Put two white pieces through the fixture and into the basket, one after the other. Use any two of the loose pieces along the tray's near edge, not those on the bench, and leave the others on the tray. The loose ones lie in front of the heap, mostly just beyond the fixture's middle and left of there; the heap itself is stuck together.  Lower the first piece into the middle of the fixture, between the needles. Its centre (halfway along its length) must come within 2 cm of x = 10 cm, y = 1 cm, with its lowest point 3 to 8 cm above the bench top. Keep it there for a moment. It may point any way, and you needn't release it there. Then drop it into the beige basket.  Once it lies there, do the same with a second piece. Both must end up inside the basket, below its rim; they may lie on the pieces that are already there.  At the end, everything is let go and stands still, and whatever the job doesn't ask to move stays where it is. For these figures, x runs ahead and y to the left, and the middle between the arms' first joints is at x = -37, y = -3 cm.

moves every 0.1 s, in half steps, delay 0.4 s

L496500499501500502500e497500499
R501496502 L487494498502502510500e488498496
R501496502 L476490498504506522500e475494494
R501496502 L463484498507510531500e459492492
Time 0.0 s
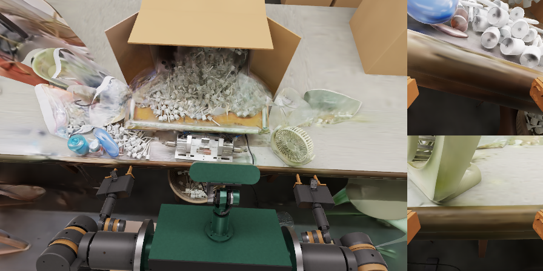C563 R623775338505538592600500495072e616757195 L412785349506539592595471506072e414760205

L452478498509512542500e445488490
L449470499510516552500e433484490
L448460502512522562500e423478492
L449450506515526571500e411472496
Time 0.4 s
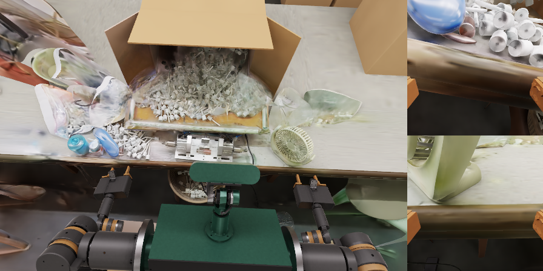C563 R623776338505538592600500495072e616757195 L407784349504537593598482503072e410759205

L458440507517530577500e402466499
L469434509520536584500e395458504
L486428514522542590500e391452512
L505428513522548596500e387444522
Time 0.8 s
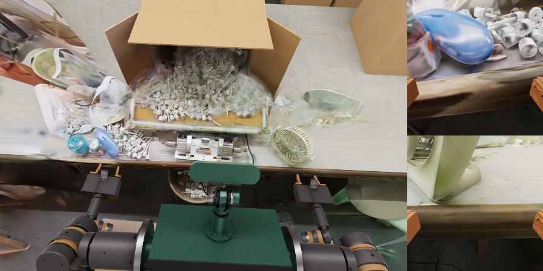C563 R623776338505538592600500495072e616757195 L396776350503530595596525489072e395755203

L525428510525554599500e386436531
L544434505528558601500e390430542
L559448500531564604500e394426553
L574462492534570605500e398420565
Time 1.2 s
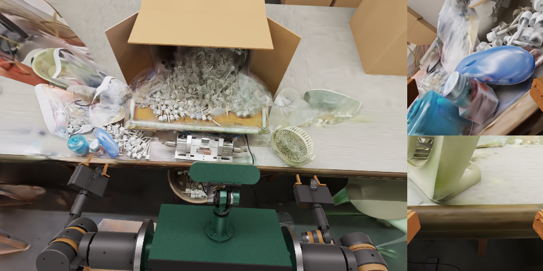C563 R623776338505538592600500495072e616757195 L391762353514520597554580476072e373746206

L579478482536574604500e405416577
L580494473537580603500e413414589
L575510466539584603500e424414602
L565522464542586599500e436414610
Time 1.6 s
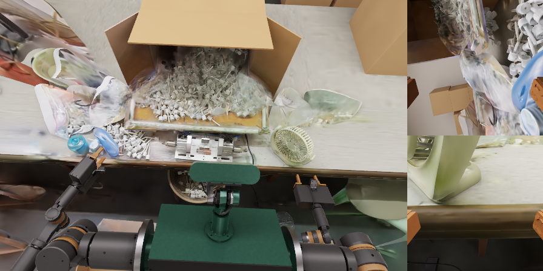C563 R623776338505538592600500495072e616757195 L401748353542520588472596492072e350731216

L553532464543588595500e449416618
L539536467542590593500e465422626
L527536475543592591500e479428631
L517530489545592584500e493432634
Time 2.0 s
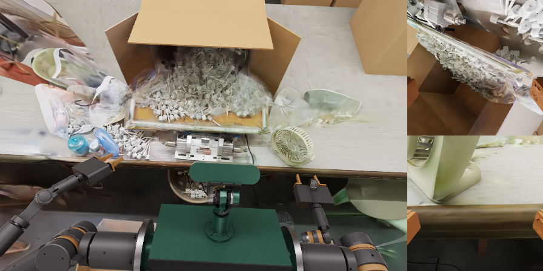C563 R623776338505538592600500495072e616757195 L417748348566541563425544550072e333713235

L511522502546590579500e508438633
L511516513544588575500e521448633
L517500530546584568500e532456631
L526488542547580564500e543464625
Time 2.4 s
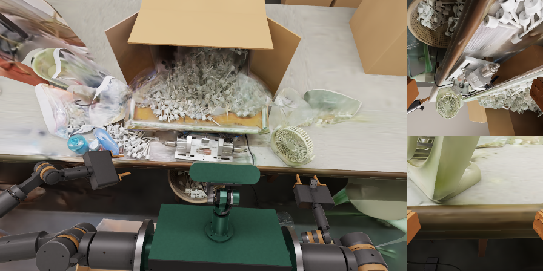C563 R623776338505538592600500495072e616757195 L424755342560571538470476592072e326697262

L538480546545576558500e552472621
L550468550544572552500e560480612
L560460548544566546500e565486602
L571454544542560540500e568490594
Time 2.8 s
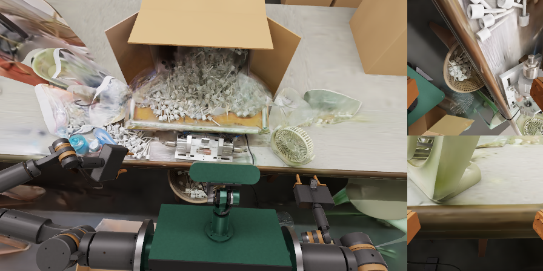C563 R623776338505538592600500495072e616757195 L426756347537586534550450571072e331687289

L578450538540554534500e572496587
L581446530538546529500e572500576
L580446522534540524500e571504566
L578450516533536520500e565506557
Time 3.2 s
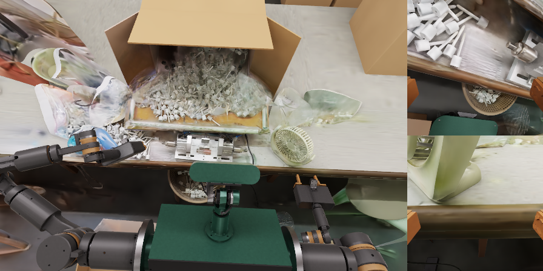C563 R623776338505538592600500495072e616757195 L437748358525584548591463517072e343682311

L572454510529530515500e559508547
L563458505524524513500e554508538
L551462501520520510500e545508530
L542470498515516505500e535506521
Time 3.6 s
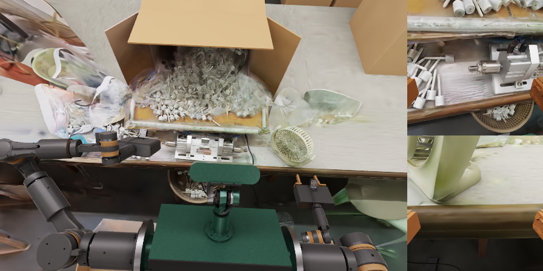C563 R623776338505538592600500495072e616757195 L453736365526574562596485478072e358682327

L529480498510510503500e524504515
L516490498505504502500e517504511
L506498500e508502504
hold
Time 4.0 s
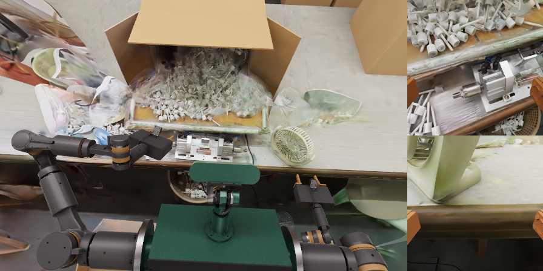C563 R623776338505538592600500495072e616757195 L466727366532565569591499459072e368683334

hold
L497502499
L497502499
hold
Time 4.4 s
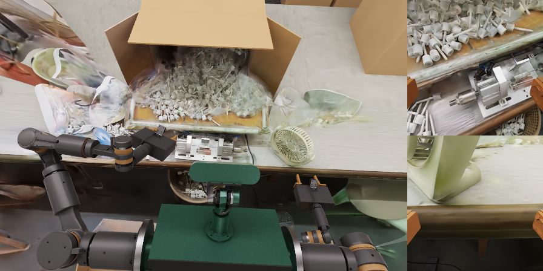C563 R623776338505538592600500495072e616757195 L469725366533563571590501456072e372684336

L499502503e500502500
L503504509497496499500e506502504
L511508519493492498500e516500509
L518510527489490498500e526500514
L523512534485486495500e533502516
L528516541483482493500e541502519
L533520545481480494500e550502520
L537522548479478495500e557502522
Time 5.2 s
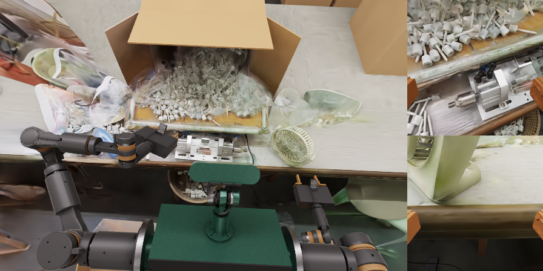C563 R623776338505538592600500495072e616757195 L470726369531565570592499460072e374684338

L540524547478476493500e561504522
L544526546476472492500e567504520
L548528544476470492500e573504518
L552528543475470490500e576506515
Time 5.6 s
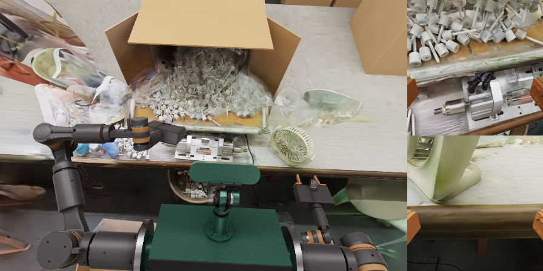C563 R623776338505538592600500495072e616757195 L476729378524573564596491474072e383684341

L553530540475470490500e577506513
L553530536475468490500e580506509
L553530530475468490500e580508505
L554530525475468490500e581508500
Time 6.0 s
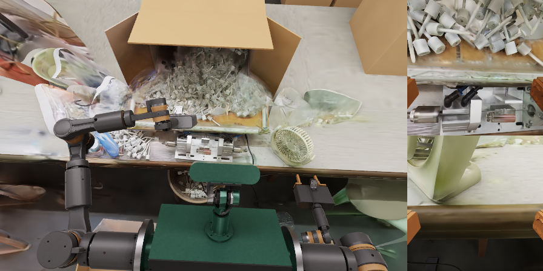C563 R623776338505538592600500495072e616757195 L486735388517582555598482497072e397685345

L554528521477466489500e580508497
L553524517479466489500e578508493
L552524513479470489500e573508491
L548522508481470490500e570508487
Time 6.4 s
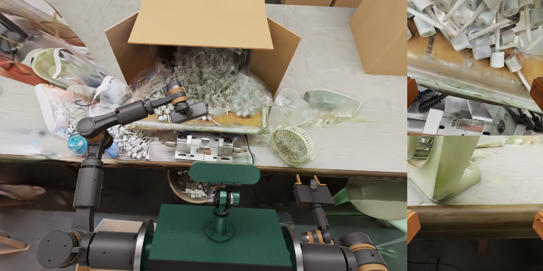C563 R623776338505538592600500495072e616757195 L496741396512590541594476525072e414686347

L543518506484472491500e565508485
L540516505486474490500e560506485
L535514502487476492500e554506485
L532512499489480493500e548506485
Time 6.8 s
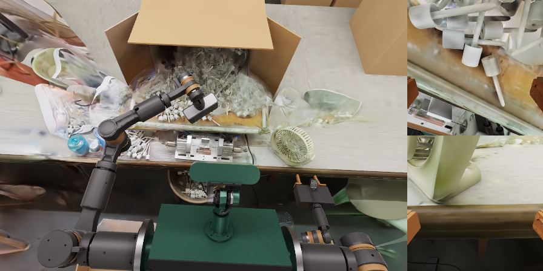C563 R623776338505538592600500495072e616757195 L507746399511595529582475551072e430688346

L527510499491482493500e538504486
L519508500494486494500e530504489
L513506500495490498500e523502492
L508504499497494499500e517500494
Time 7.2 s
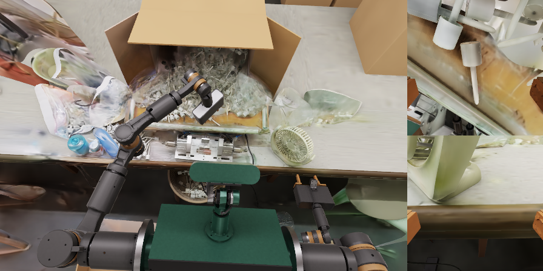C563 R623776338505538592600500495072e616757195 L515749400513597521569476568072e442689342

Le506502498
hold
hold
hold
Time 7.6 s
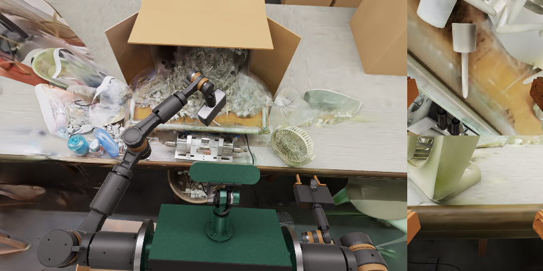C563 R623776338505538592600500495072e616757195 L519751400514597517562478575072e448690340

hold
L500504500499502498460
L499506498497504499460
L497514497498504501460
L497518499500504500463
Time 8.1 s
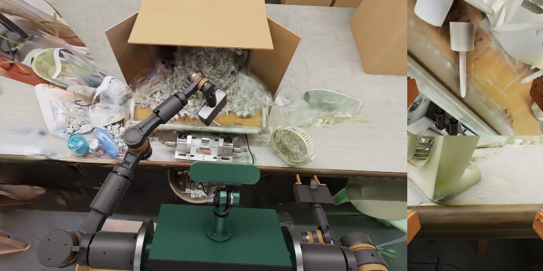C563 R623776338505538592600500495072e616757195 L519751400514597518561477576072e448690340

L499522498500502500475
L500524500500500500486
L500524500500502500495
L499522498
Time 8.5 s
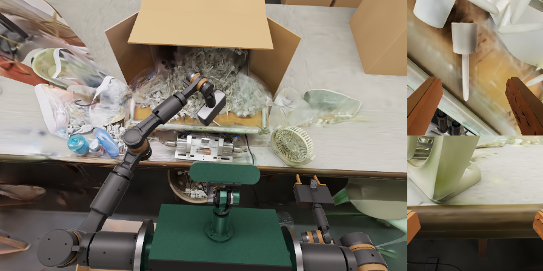C563 R623776338505538592600500495072e616757195 L519753400515597517563478575034e448691340

L499518498
L500516500
L500512500
L500510500
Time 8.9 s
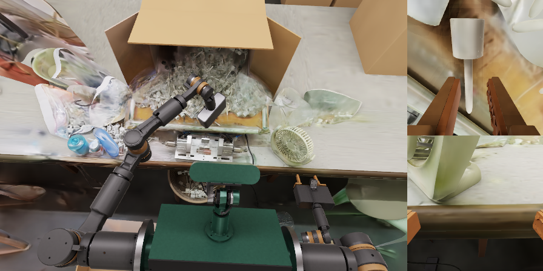C563 R623776338505538592600500495072e616757195 L519758399516597516564477574016e447694340

L500508500
L500506500
L500502500500500500485
L500500500500500500485
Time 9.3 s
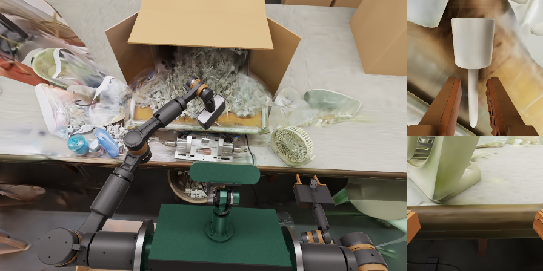C563 R623776338505538592600500495072e616757195 L519760399516597516564477574015e447695340

L498502501500500500493
hold
hold
hold
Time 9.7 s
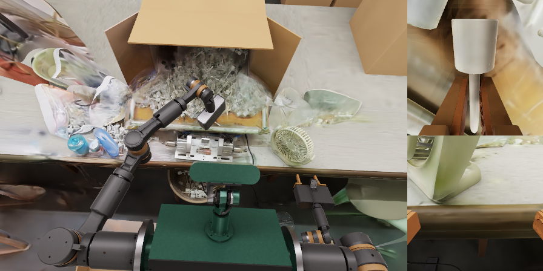C563 R623776338505538592600500495072e616757195 L519761399516597516564477574005e447696340

L500488500
L500476500
L500470500
L500470500
L501470502
L501470502
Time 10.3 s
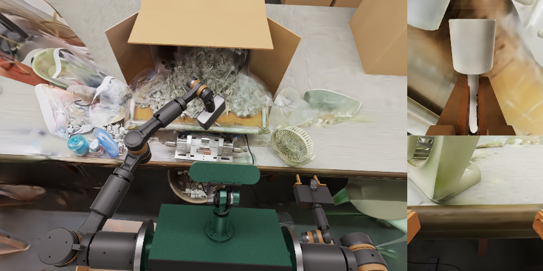C563 R623776338505538592600500495072e616757195 L519760400515597516564478574003e447695340

L500470500
L500478500
L501490502
hold
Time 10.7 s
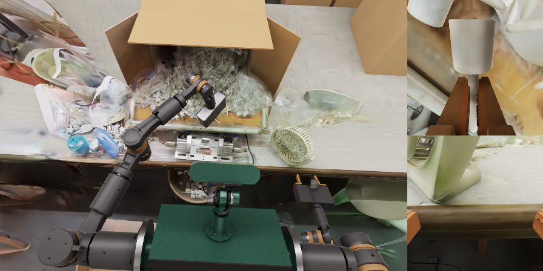C563 R623776338505538592600500495072e616757195 L519754400515597516564478574003e447692340

hold
hold
hold
L501500491501500504497e500496500
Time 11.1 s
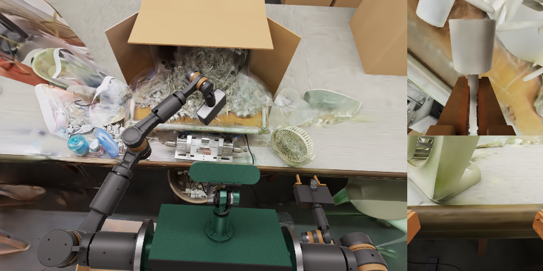C563 R623776338505538592600500495072e616757195 L519751400515597517564477574003e447690340

L500500466503500514497e504490499
L499502439507500525497e509484497
L492504420514498533497e511478496
L478506416520498537497e511474496
L466506423524498538497e512474493
L458506437527498533497e511476494
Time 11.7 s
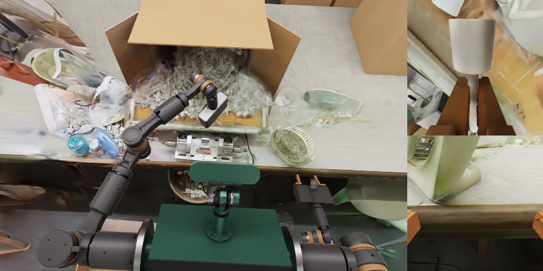C563 R623776338505538592600500495072e616757195 L518751394508598518565481574003e448688340

L461504452524500525497e507482495
L473502473514500516497e507488495
L490500491504500505497e504494499
hold
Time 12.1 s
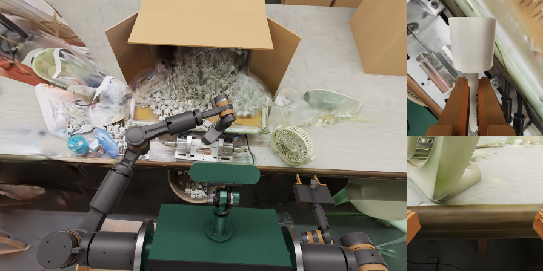C563 R623776338505538592600500495072e616757195 L513752377482593532567488573003e451684339

hold
hold
hold
L498510501504498501497e498508501
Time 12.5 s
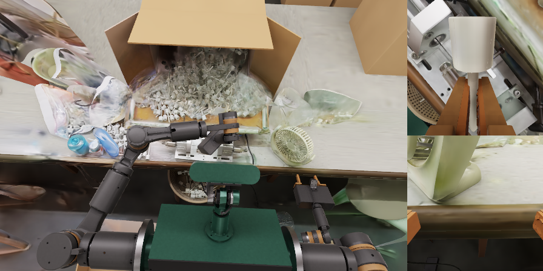C563 R623776338505538592600500495072e616757195 L508753372473588540568488572003e452682339

L491536499512496498497e489530506
L487564494518498491497e476554511
L491574486519498487497e470566511
L498566482516498486497e477564506
L500546483509500490497e484544502
L498520490e492518501
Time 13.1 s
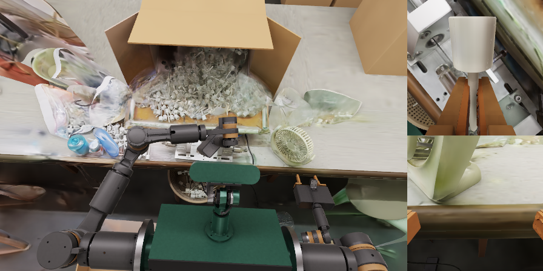C563 R623776338505538592600500495072e616757195 L507757373474585546566481572003e451685339

L499504498
hold
hold
hold
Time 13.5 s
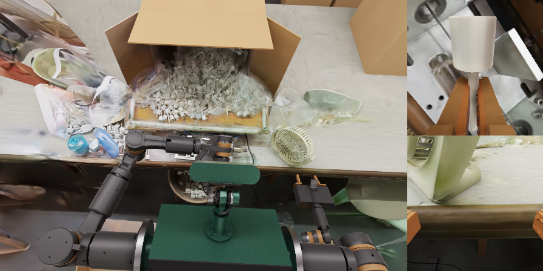C563 R623776338505538592600500495072e616757195 L507769370480582554564469571003e447696340

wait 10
L515514452495516508497e517498494
L533548350483554530497e561494474
L522568279475580549497e591492457
L497554322482564543497e577494459
L494522424492528520497e534496481
L498504488499506504497
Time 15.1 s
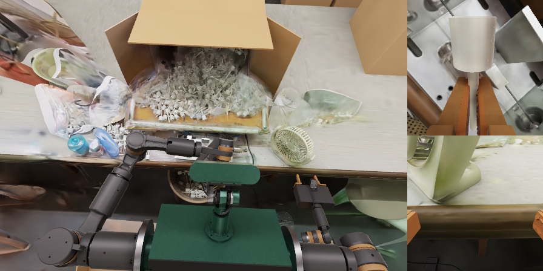C563 R623776338505538592600500495072e616757195 L509771361481583553572475564003e449696339

hold
hold
hold
L500514500496500501497e502506499
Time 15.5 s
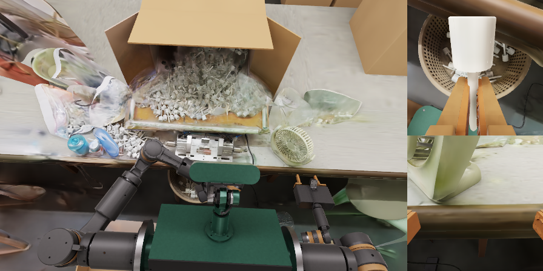C563 R623776338505538592600500495072e616757195 L510780333480584550593501536003e461695333

L496552501492504507497e508520493
L491598505490508514497e515538484
L486634509487510517497e523554475
L483652511485514518497e525564470
L479652518487518517497e526566465
L478642521491520516497e524564461
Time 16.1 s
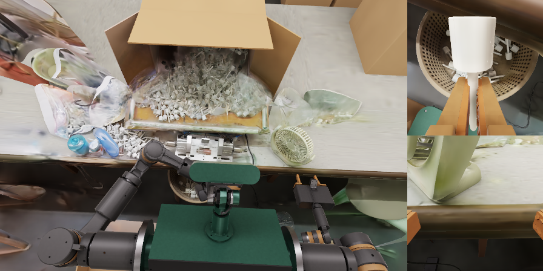C563 R623776338505538592600500495072e616757195 L509788334478585548594505534003e462698332

L479618525496520512497e521556463
L486588520498518507497e515544471
L492550513499510504497e508526482
L497518503e504510492
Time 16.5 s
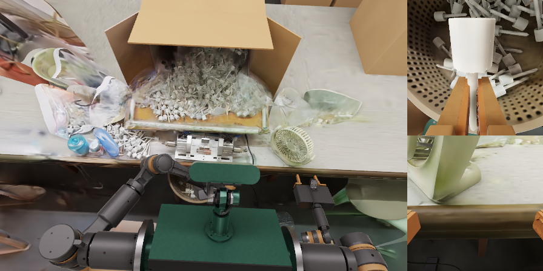C563 R623776338505538592600500495072e616757195 L506819338473586543596520521003e467710326

hold
hold
hold
hold
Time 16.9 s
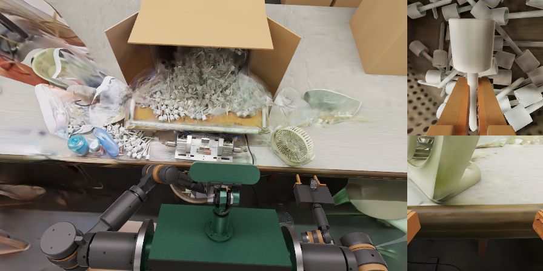C563 R623776338505538592600500495072e616757195 L503835341473585544596525511003e470718320

L500500500500500500526
L500500500500500500526
L500500500500500500518
L500500500500500500507
hold
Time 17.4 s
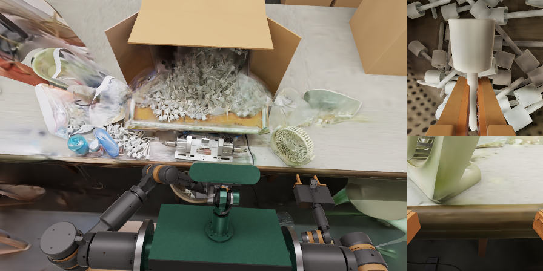C563 R623776338505538592600500495072e616757195 L503835341473585544596525511007e470718320

hold
hold
hold
hold
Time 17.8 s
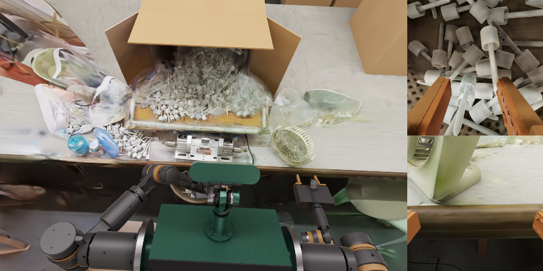C563 R623776338505538592600500495072e616757195 L503835341473585544596525511028e470718320

hold
hold
L503492497e499494504
L509468490496500501500e496482512
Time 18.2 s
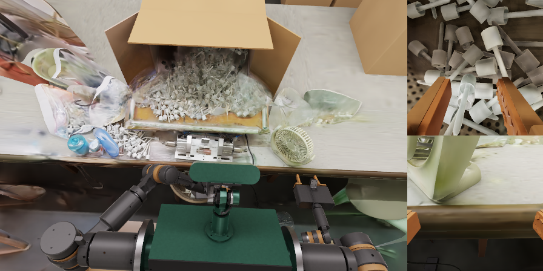C563 R623776338505538592600500495072e616757195 L503835341473585544596525511028e470718321

L518434481492500501500e493464522
L527402473492500501500e489446529
L531374468490504502500e487436530
L533354462490508502500e486428531
L529340462492512501500e485424529
L522338462494514500500e484424525
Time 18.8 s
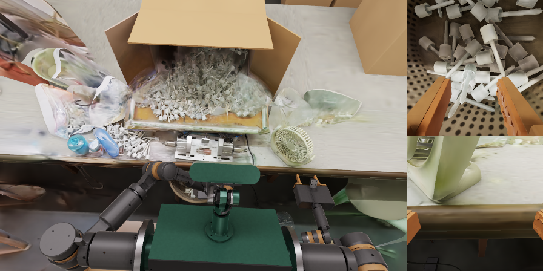C563 R623776338505538592600500495072e616757195 L506825337472587541596526510028e469713323

L514346467496516499500e484430521
L505366473497518499500e485440516
L501398478500514500500e489454510
L500440489502508499500e495472504
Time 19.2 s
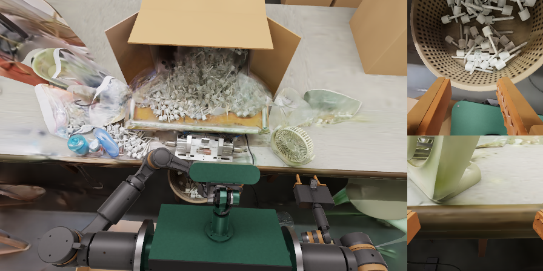C563 R623776338505538592600500495072e616757195 L512794329473589536596528501028e466699329

L501478497e496488501
L500496500
hold
hold
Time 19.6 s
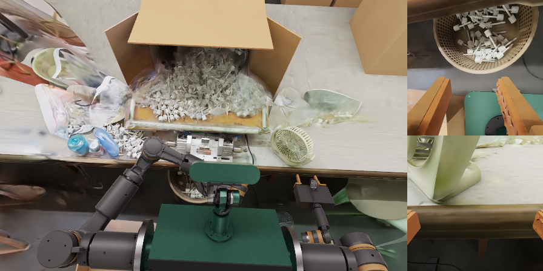C563 R623776338505538592600500495072e616757195 L512769323477590538595528491028e463688332

hold
L506496506499500498500e498500501
L522490526500496494500e495502504
L541482553500492487500e489504506
L552472579500488483500e484506510
L553464604500484481500e481508511
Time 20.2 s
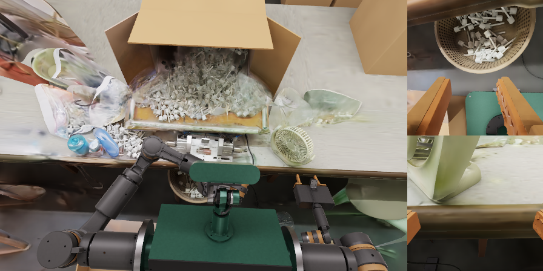C563 R623776338505538592600500495072e616757195 L513767323478590538595528490028e463686332

L544458629501482480500e479510512
L527456645501478480500e475512513
L505460654500476481500e473514514
L479466659501476485500e471514515
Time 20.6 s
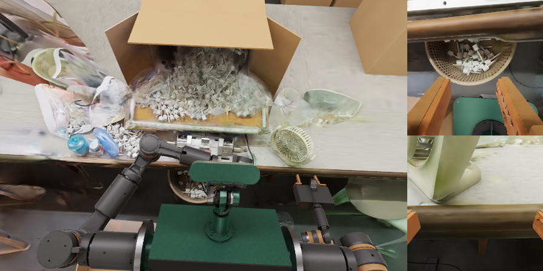C563 R623776338505538592600500495072e616757195 L522762337484591537598519496028e461687334

L453476653500474489500e473514514
L437486638497476492500e476514511
L430496617498480494500e478512510
L431504591497482497500e480510509
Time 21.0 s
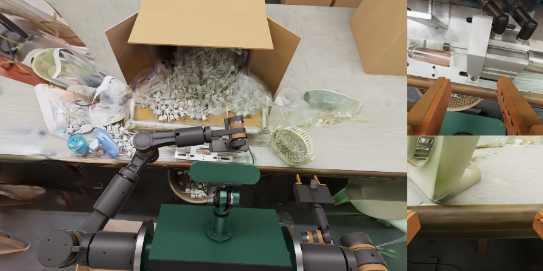C563 R623776338505538592600500495072e616757195 L526753368491593536599505511028e456690337

L442508564497486497500e487508505
L464506536497492499500e491506503
L486504514e500502500
hold
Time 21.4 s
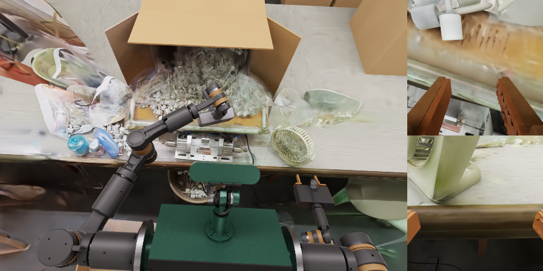C563 R623776338505538592600500495072e616757195 L513751396490594534596500527028e451692339

hold
hold
hold
L502512499
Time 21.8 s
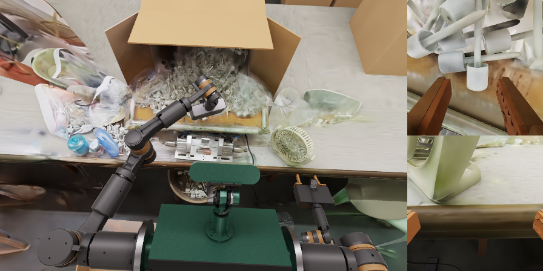C563 R623776338505538592600500495072e616757195 L506752403489594532595500532028e449693339

L504524499
L502526499
L500522500
L500522500
L500522500
L500518500
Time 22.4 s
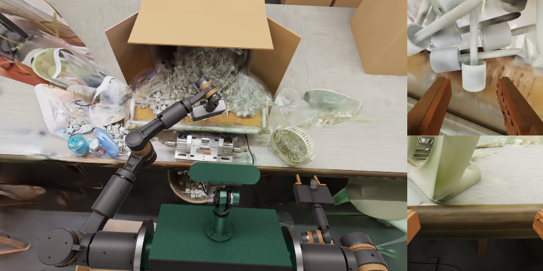C563 R623776338505538592600500495072e616757195 L507755403490594532595500532028e450695339

L498516501
L499512498
L499510498
L500506500
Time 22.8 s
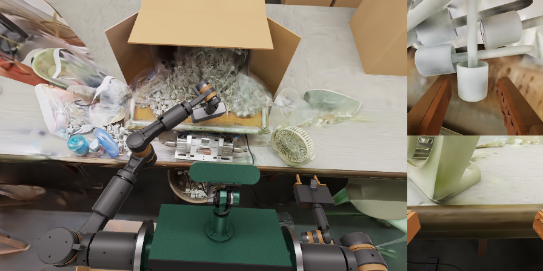C563 R623776338505538592600500495072e616757195 L507759403490594532595500531028e450697339

L500504500
L500504500502500499484
L500502500502500499484
L498502501500500500491
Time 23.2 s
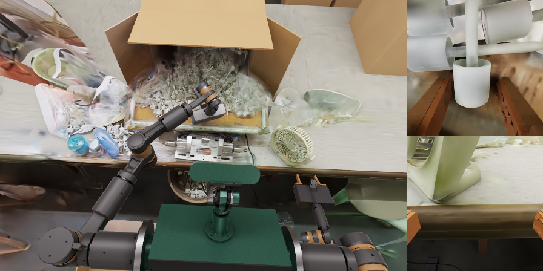C563 R623776338505538592600500495072e616757195 L507761403489594532595500531028e450698339

L498502501498498501495
L500502500500498500495
L500502500500500500495
L502492495500500500505
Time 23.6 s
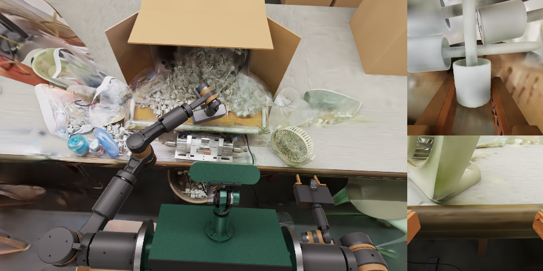C563 R623776338505538592600500495072e616757195 L507761403490594533595499531018e449698339

L504480492
L502484495
L508490493
L513494489
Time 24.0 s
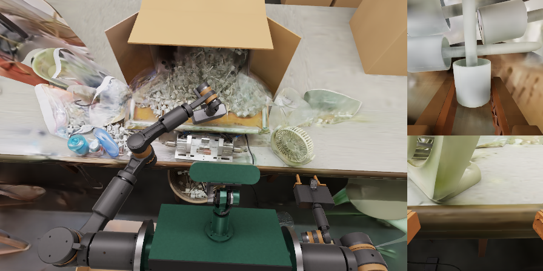C563 R623776338505538592600500495072e616757195 L507761403490594533595499532018e450698339

L516494490
L514492491
L511494490
L509486490
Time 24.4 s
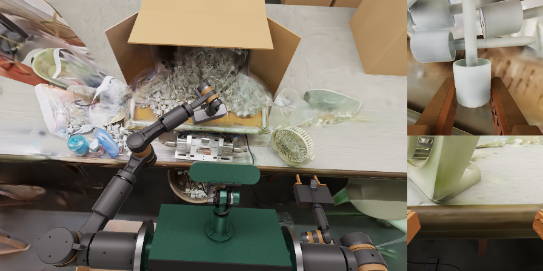C563 R623776338505538592600500495072e616757195 L508759401489594533595500532018e450697339

L505476492
L505472492
L505472492
L504474494
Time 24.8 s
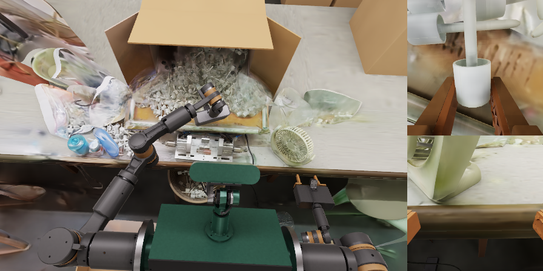C563 R623776338505538592600500495072e616757195 L511757399489594533595500532018e452696338

L501486497
L500496500
hold
hold
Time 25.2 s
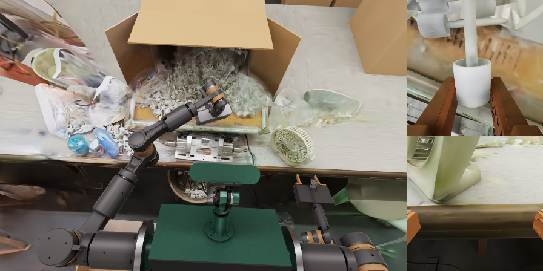C563 R623776338505538592600500495072e616757195 L512752397489594533595500532018e452694338

hold
L501498496e500500500
L505498485504504505500e498500501
L509500471510508509500e496500501
L507502459515510512500e491502503
L505506449517514513500e487502505
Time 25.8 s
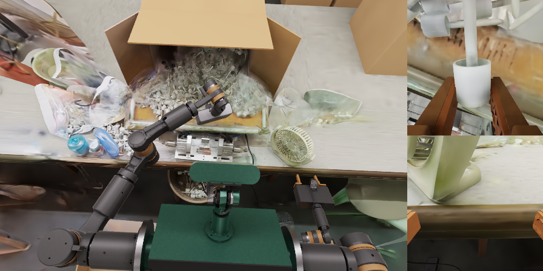C563 R623776338505538592600500495072e616757195 L512751396489594533595500532018e452693338

L500510441520516514500e487502505
L493516434521516516500e489502504
L487520435520516514500e489502504
L484520438517516511500e489502504
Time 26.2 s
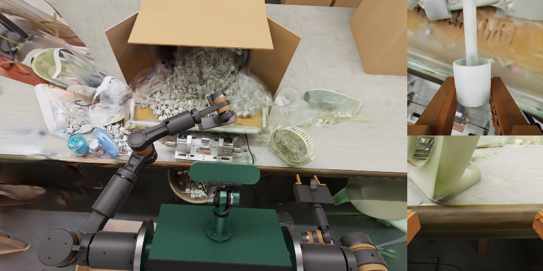C563 R623776338505538592600500495072e616757195 L514751389486590541596504526018e451693339

L480520445513514508500e489502504
L482516457511512507500e492502503
L487510475506506504500e496502501
L495504491e498502501
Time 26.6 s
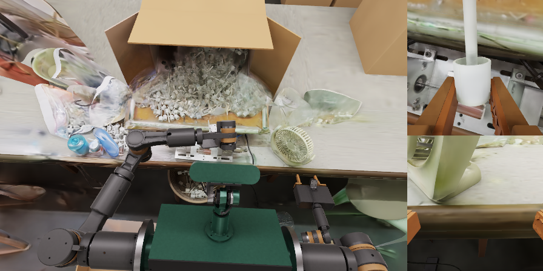C563 R623776338505538592600500495072e616757195 L512754375482581556598510516018e449693340

hold
hold
hold
hold
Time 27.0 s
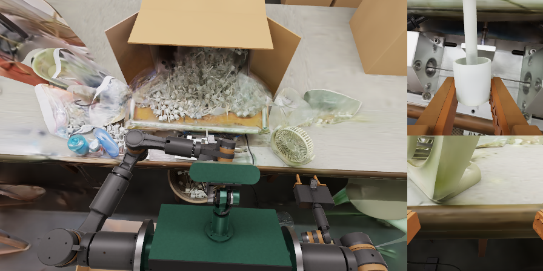C563 R623776338505538592600500495072e616757195 L509757368483577562599513510018e447694340

L498530490499502492500e482528504
L495582470499504475500e451580505
L493592458496502472500e443592501
L494550472495502487500e470550498
L498512494
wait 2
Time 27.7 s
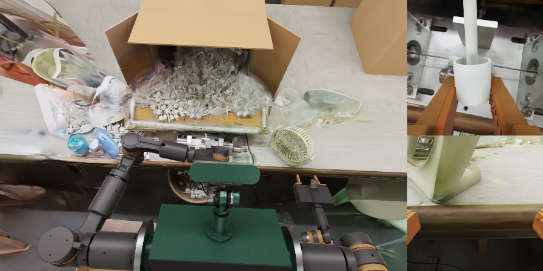C563 R623776338505538592600500495072e616757195 L509766365493578562600502509018e442702341

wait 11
L512554417483510500500e509528490
L520636257449528499500e524574468
L513602306458522500500e518558474
L497562352469516503500e515544477
L498534411481508500500e508526487
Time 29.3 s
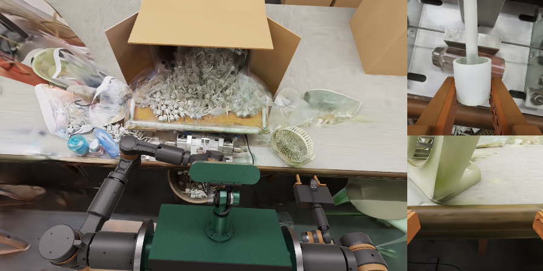C563 R623776338505538592600500495072e616757195 L509772360497580560600499507018e439709340

L500512466494504500500
hold
hold
hold
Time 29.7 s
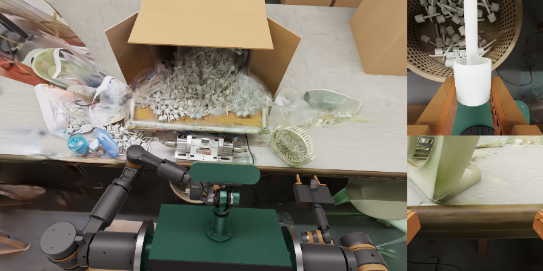C563 R623776338505538592600500495072e616757195 L511791323503593536600499493018e442718336

hold
L499526509500494500500e495512498
L487592530499480498500e483540487
L465662549499468498500e468570476
L436700553503468501500e462584465
L420688538504474505500e465578462
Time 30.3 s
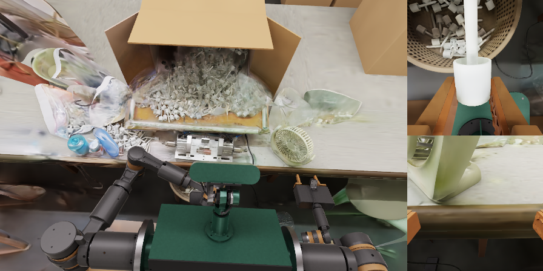C563 R623776338505538592600500495072e616757195 L511792321504594535600499493018e442721335

L436628517502486506500e476554470
L471552502e491522486
L494510500
hold
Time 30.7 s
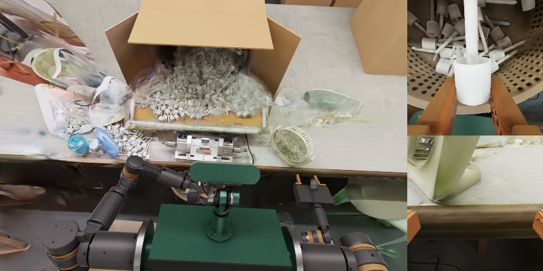C563 R623775338505538592600500495072e616757195 L503825331497593537599498513018e437733330

hold
hold
L500500500500500500540
L502500499500500500540
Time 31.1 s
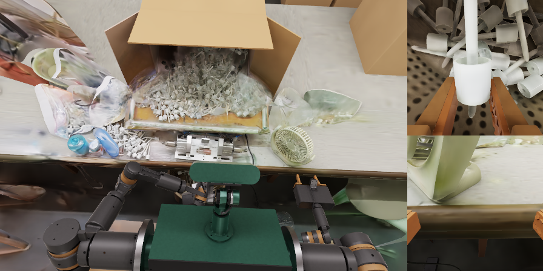C563 R623775338505538592600500495072e616757195 L497837333494593537598499517018e434739327

L500500500500500500540
L500500500500500500534
L500500500500500500523
L500500500500500500511
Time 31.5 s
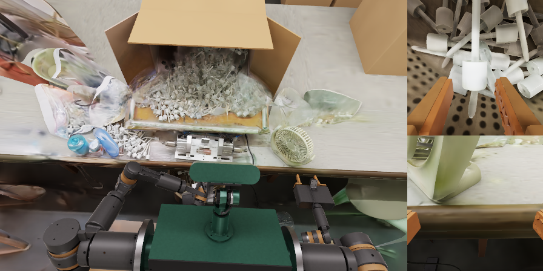C563 R623775338505538592600500495072e616757195 L497837333494593537598499517032e434739327

hold
hold
hold
hold
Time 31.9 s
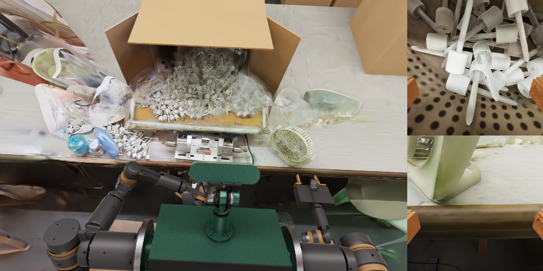C563 R623775338505538592600500495072e616757195 L497837333494593537598499517072e434738328

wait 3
L505470502499496498500e500486511
L516392503497492497500e500450534
L521308499495494498500e500408558
L512266491495500498500e499382562
L494284483499506498500e498386552
L486356486502508499500e498420530
L494442496e500466511
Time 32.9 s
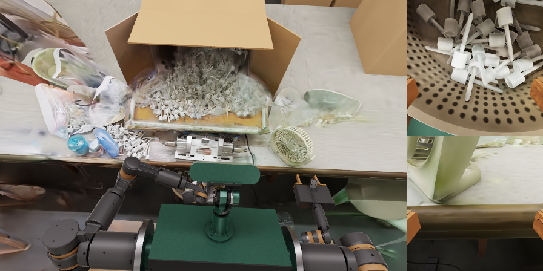C563 R623775338505538592600500495072e616757195 L498821332493594534598499521072e434731332

L501488502
hold
hold
hold
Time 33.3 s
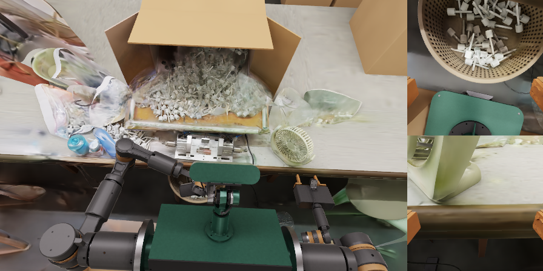C563 R623775338505538592600500495072e616757195 L497785329495594533598499518072e434713341

hold
hold
hold
hold
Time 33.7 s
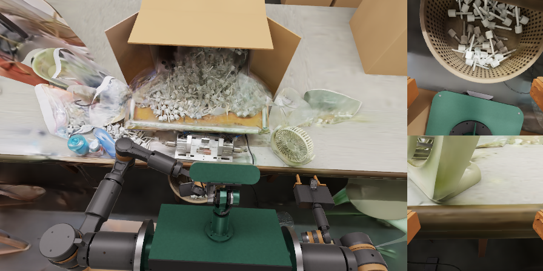C563 R623775338505538592600500495072e616757195 L497784329495594533598499518072e433712341

hold
hold
hold
hold
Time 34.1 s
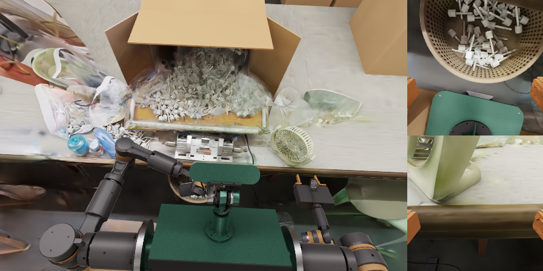C563 R623775338505538592600500495072e616757195 L497784329495594533598499518072e433712341

hold
hold
hold
hold
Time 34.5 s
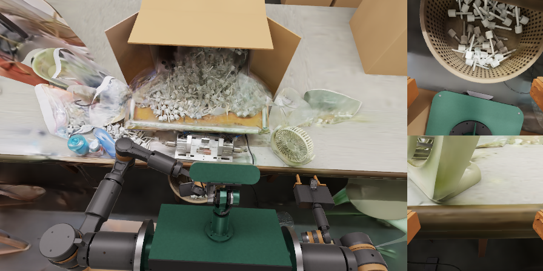C563 R623775338505538592600500495072e616757195 L497784329495594533598499518072e433712341

done
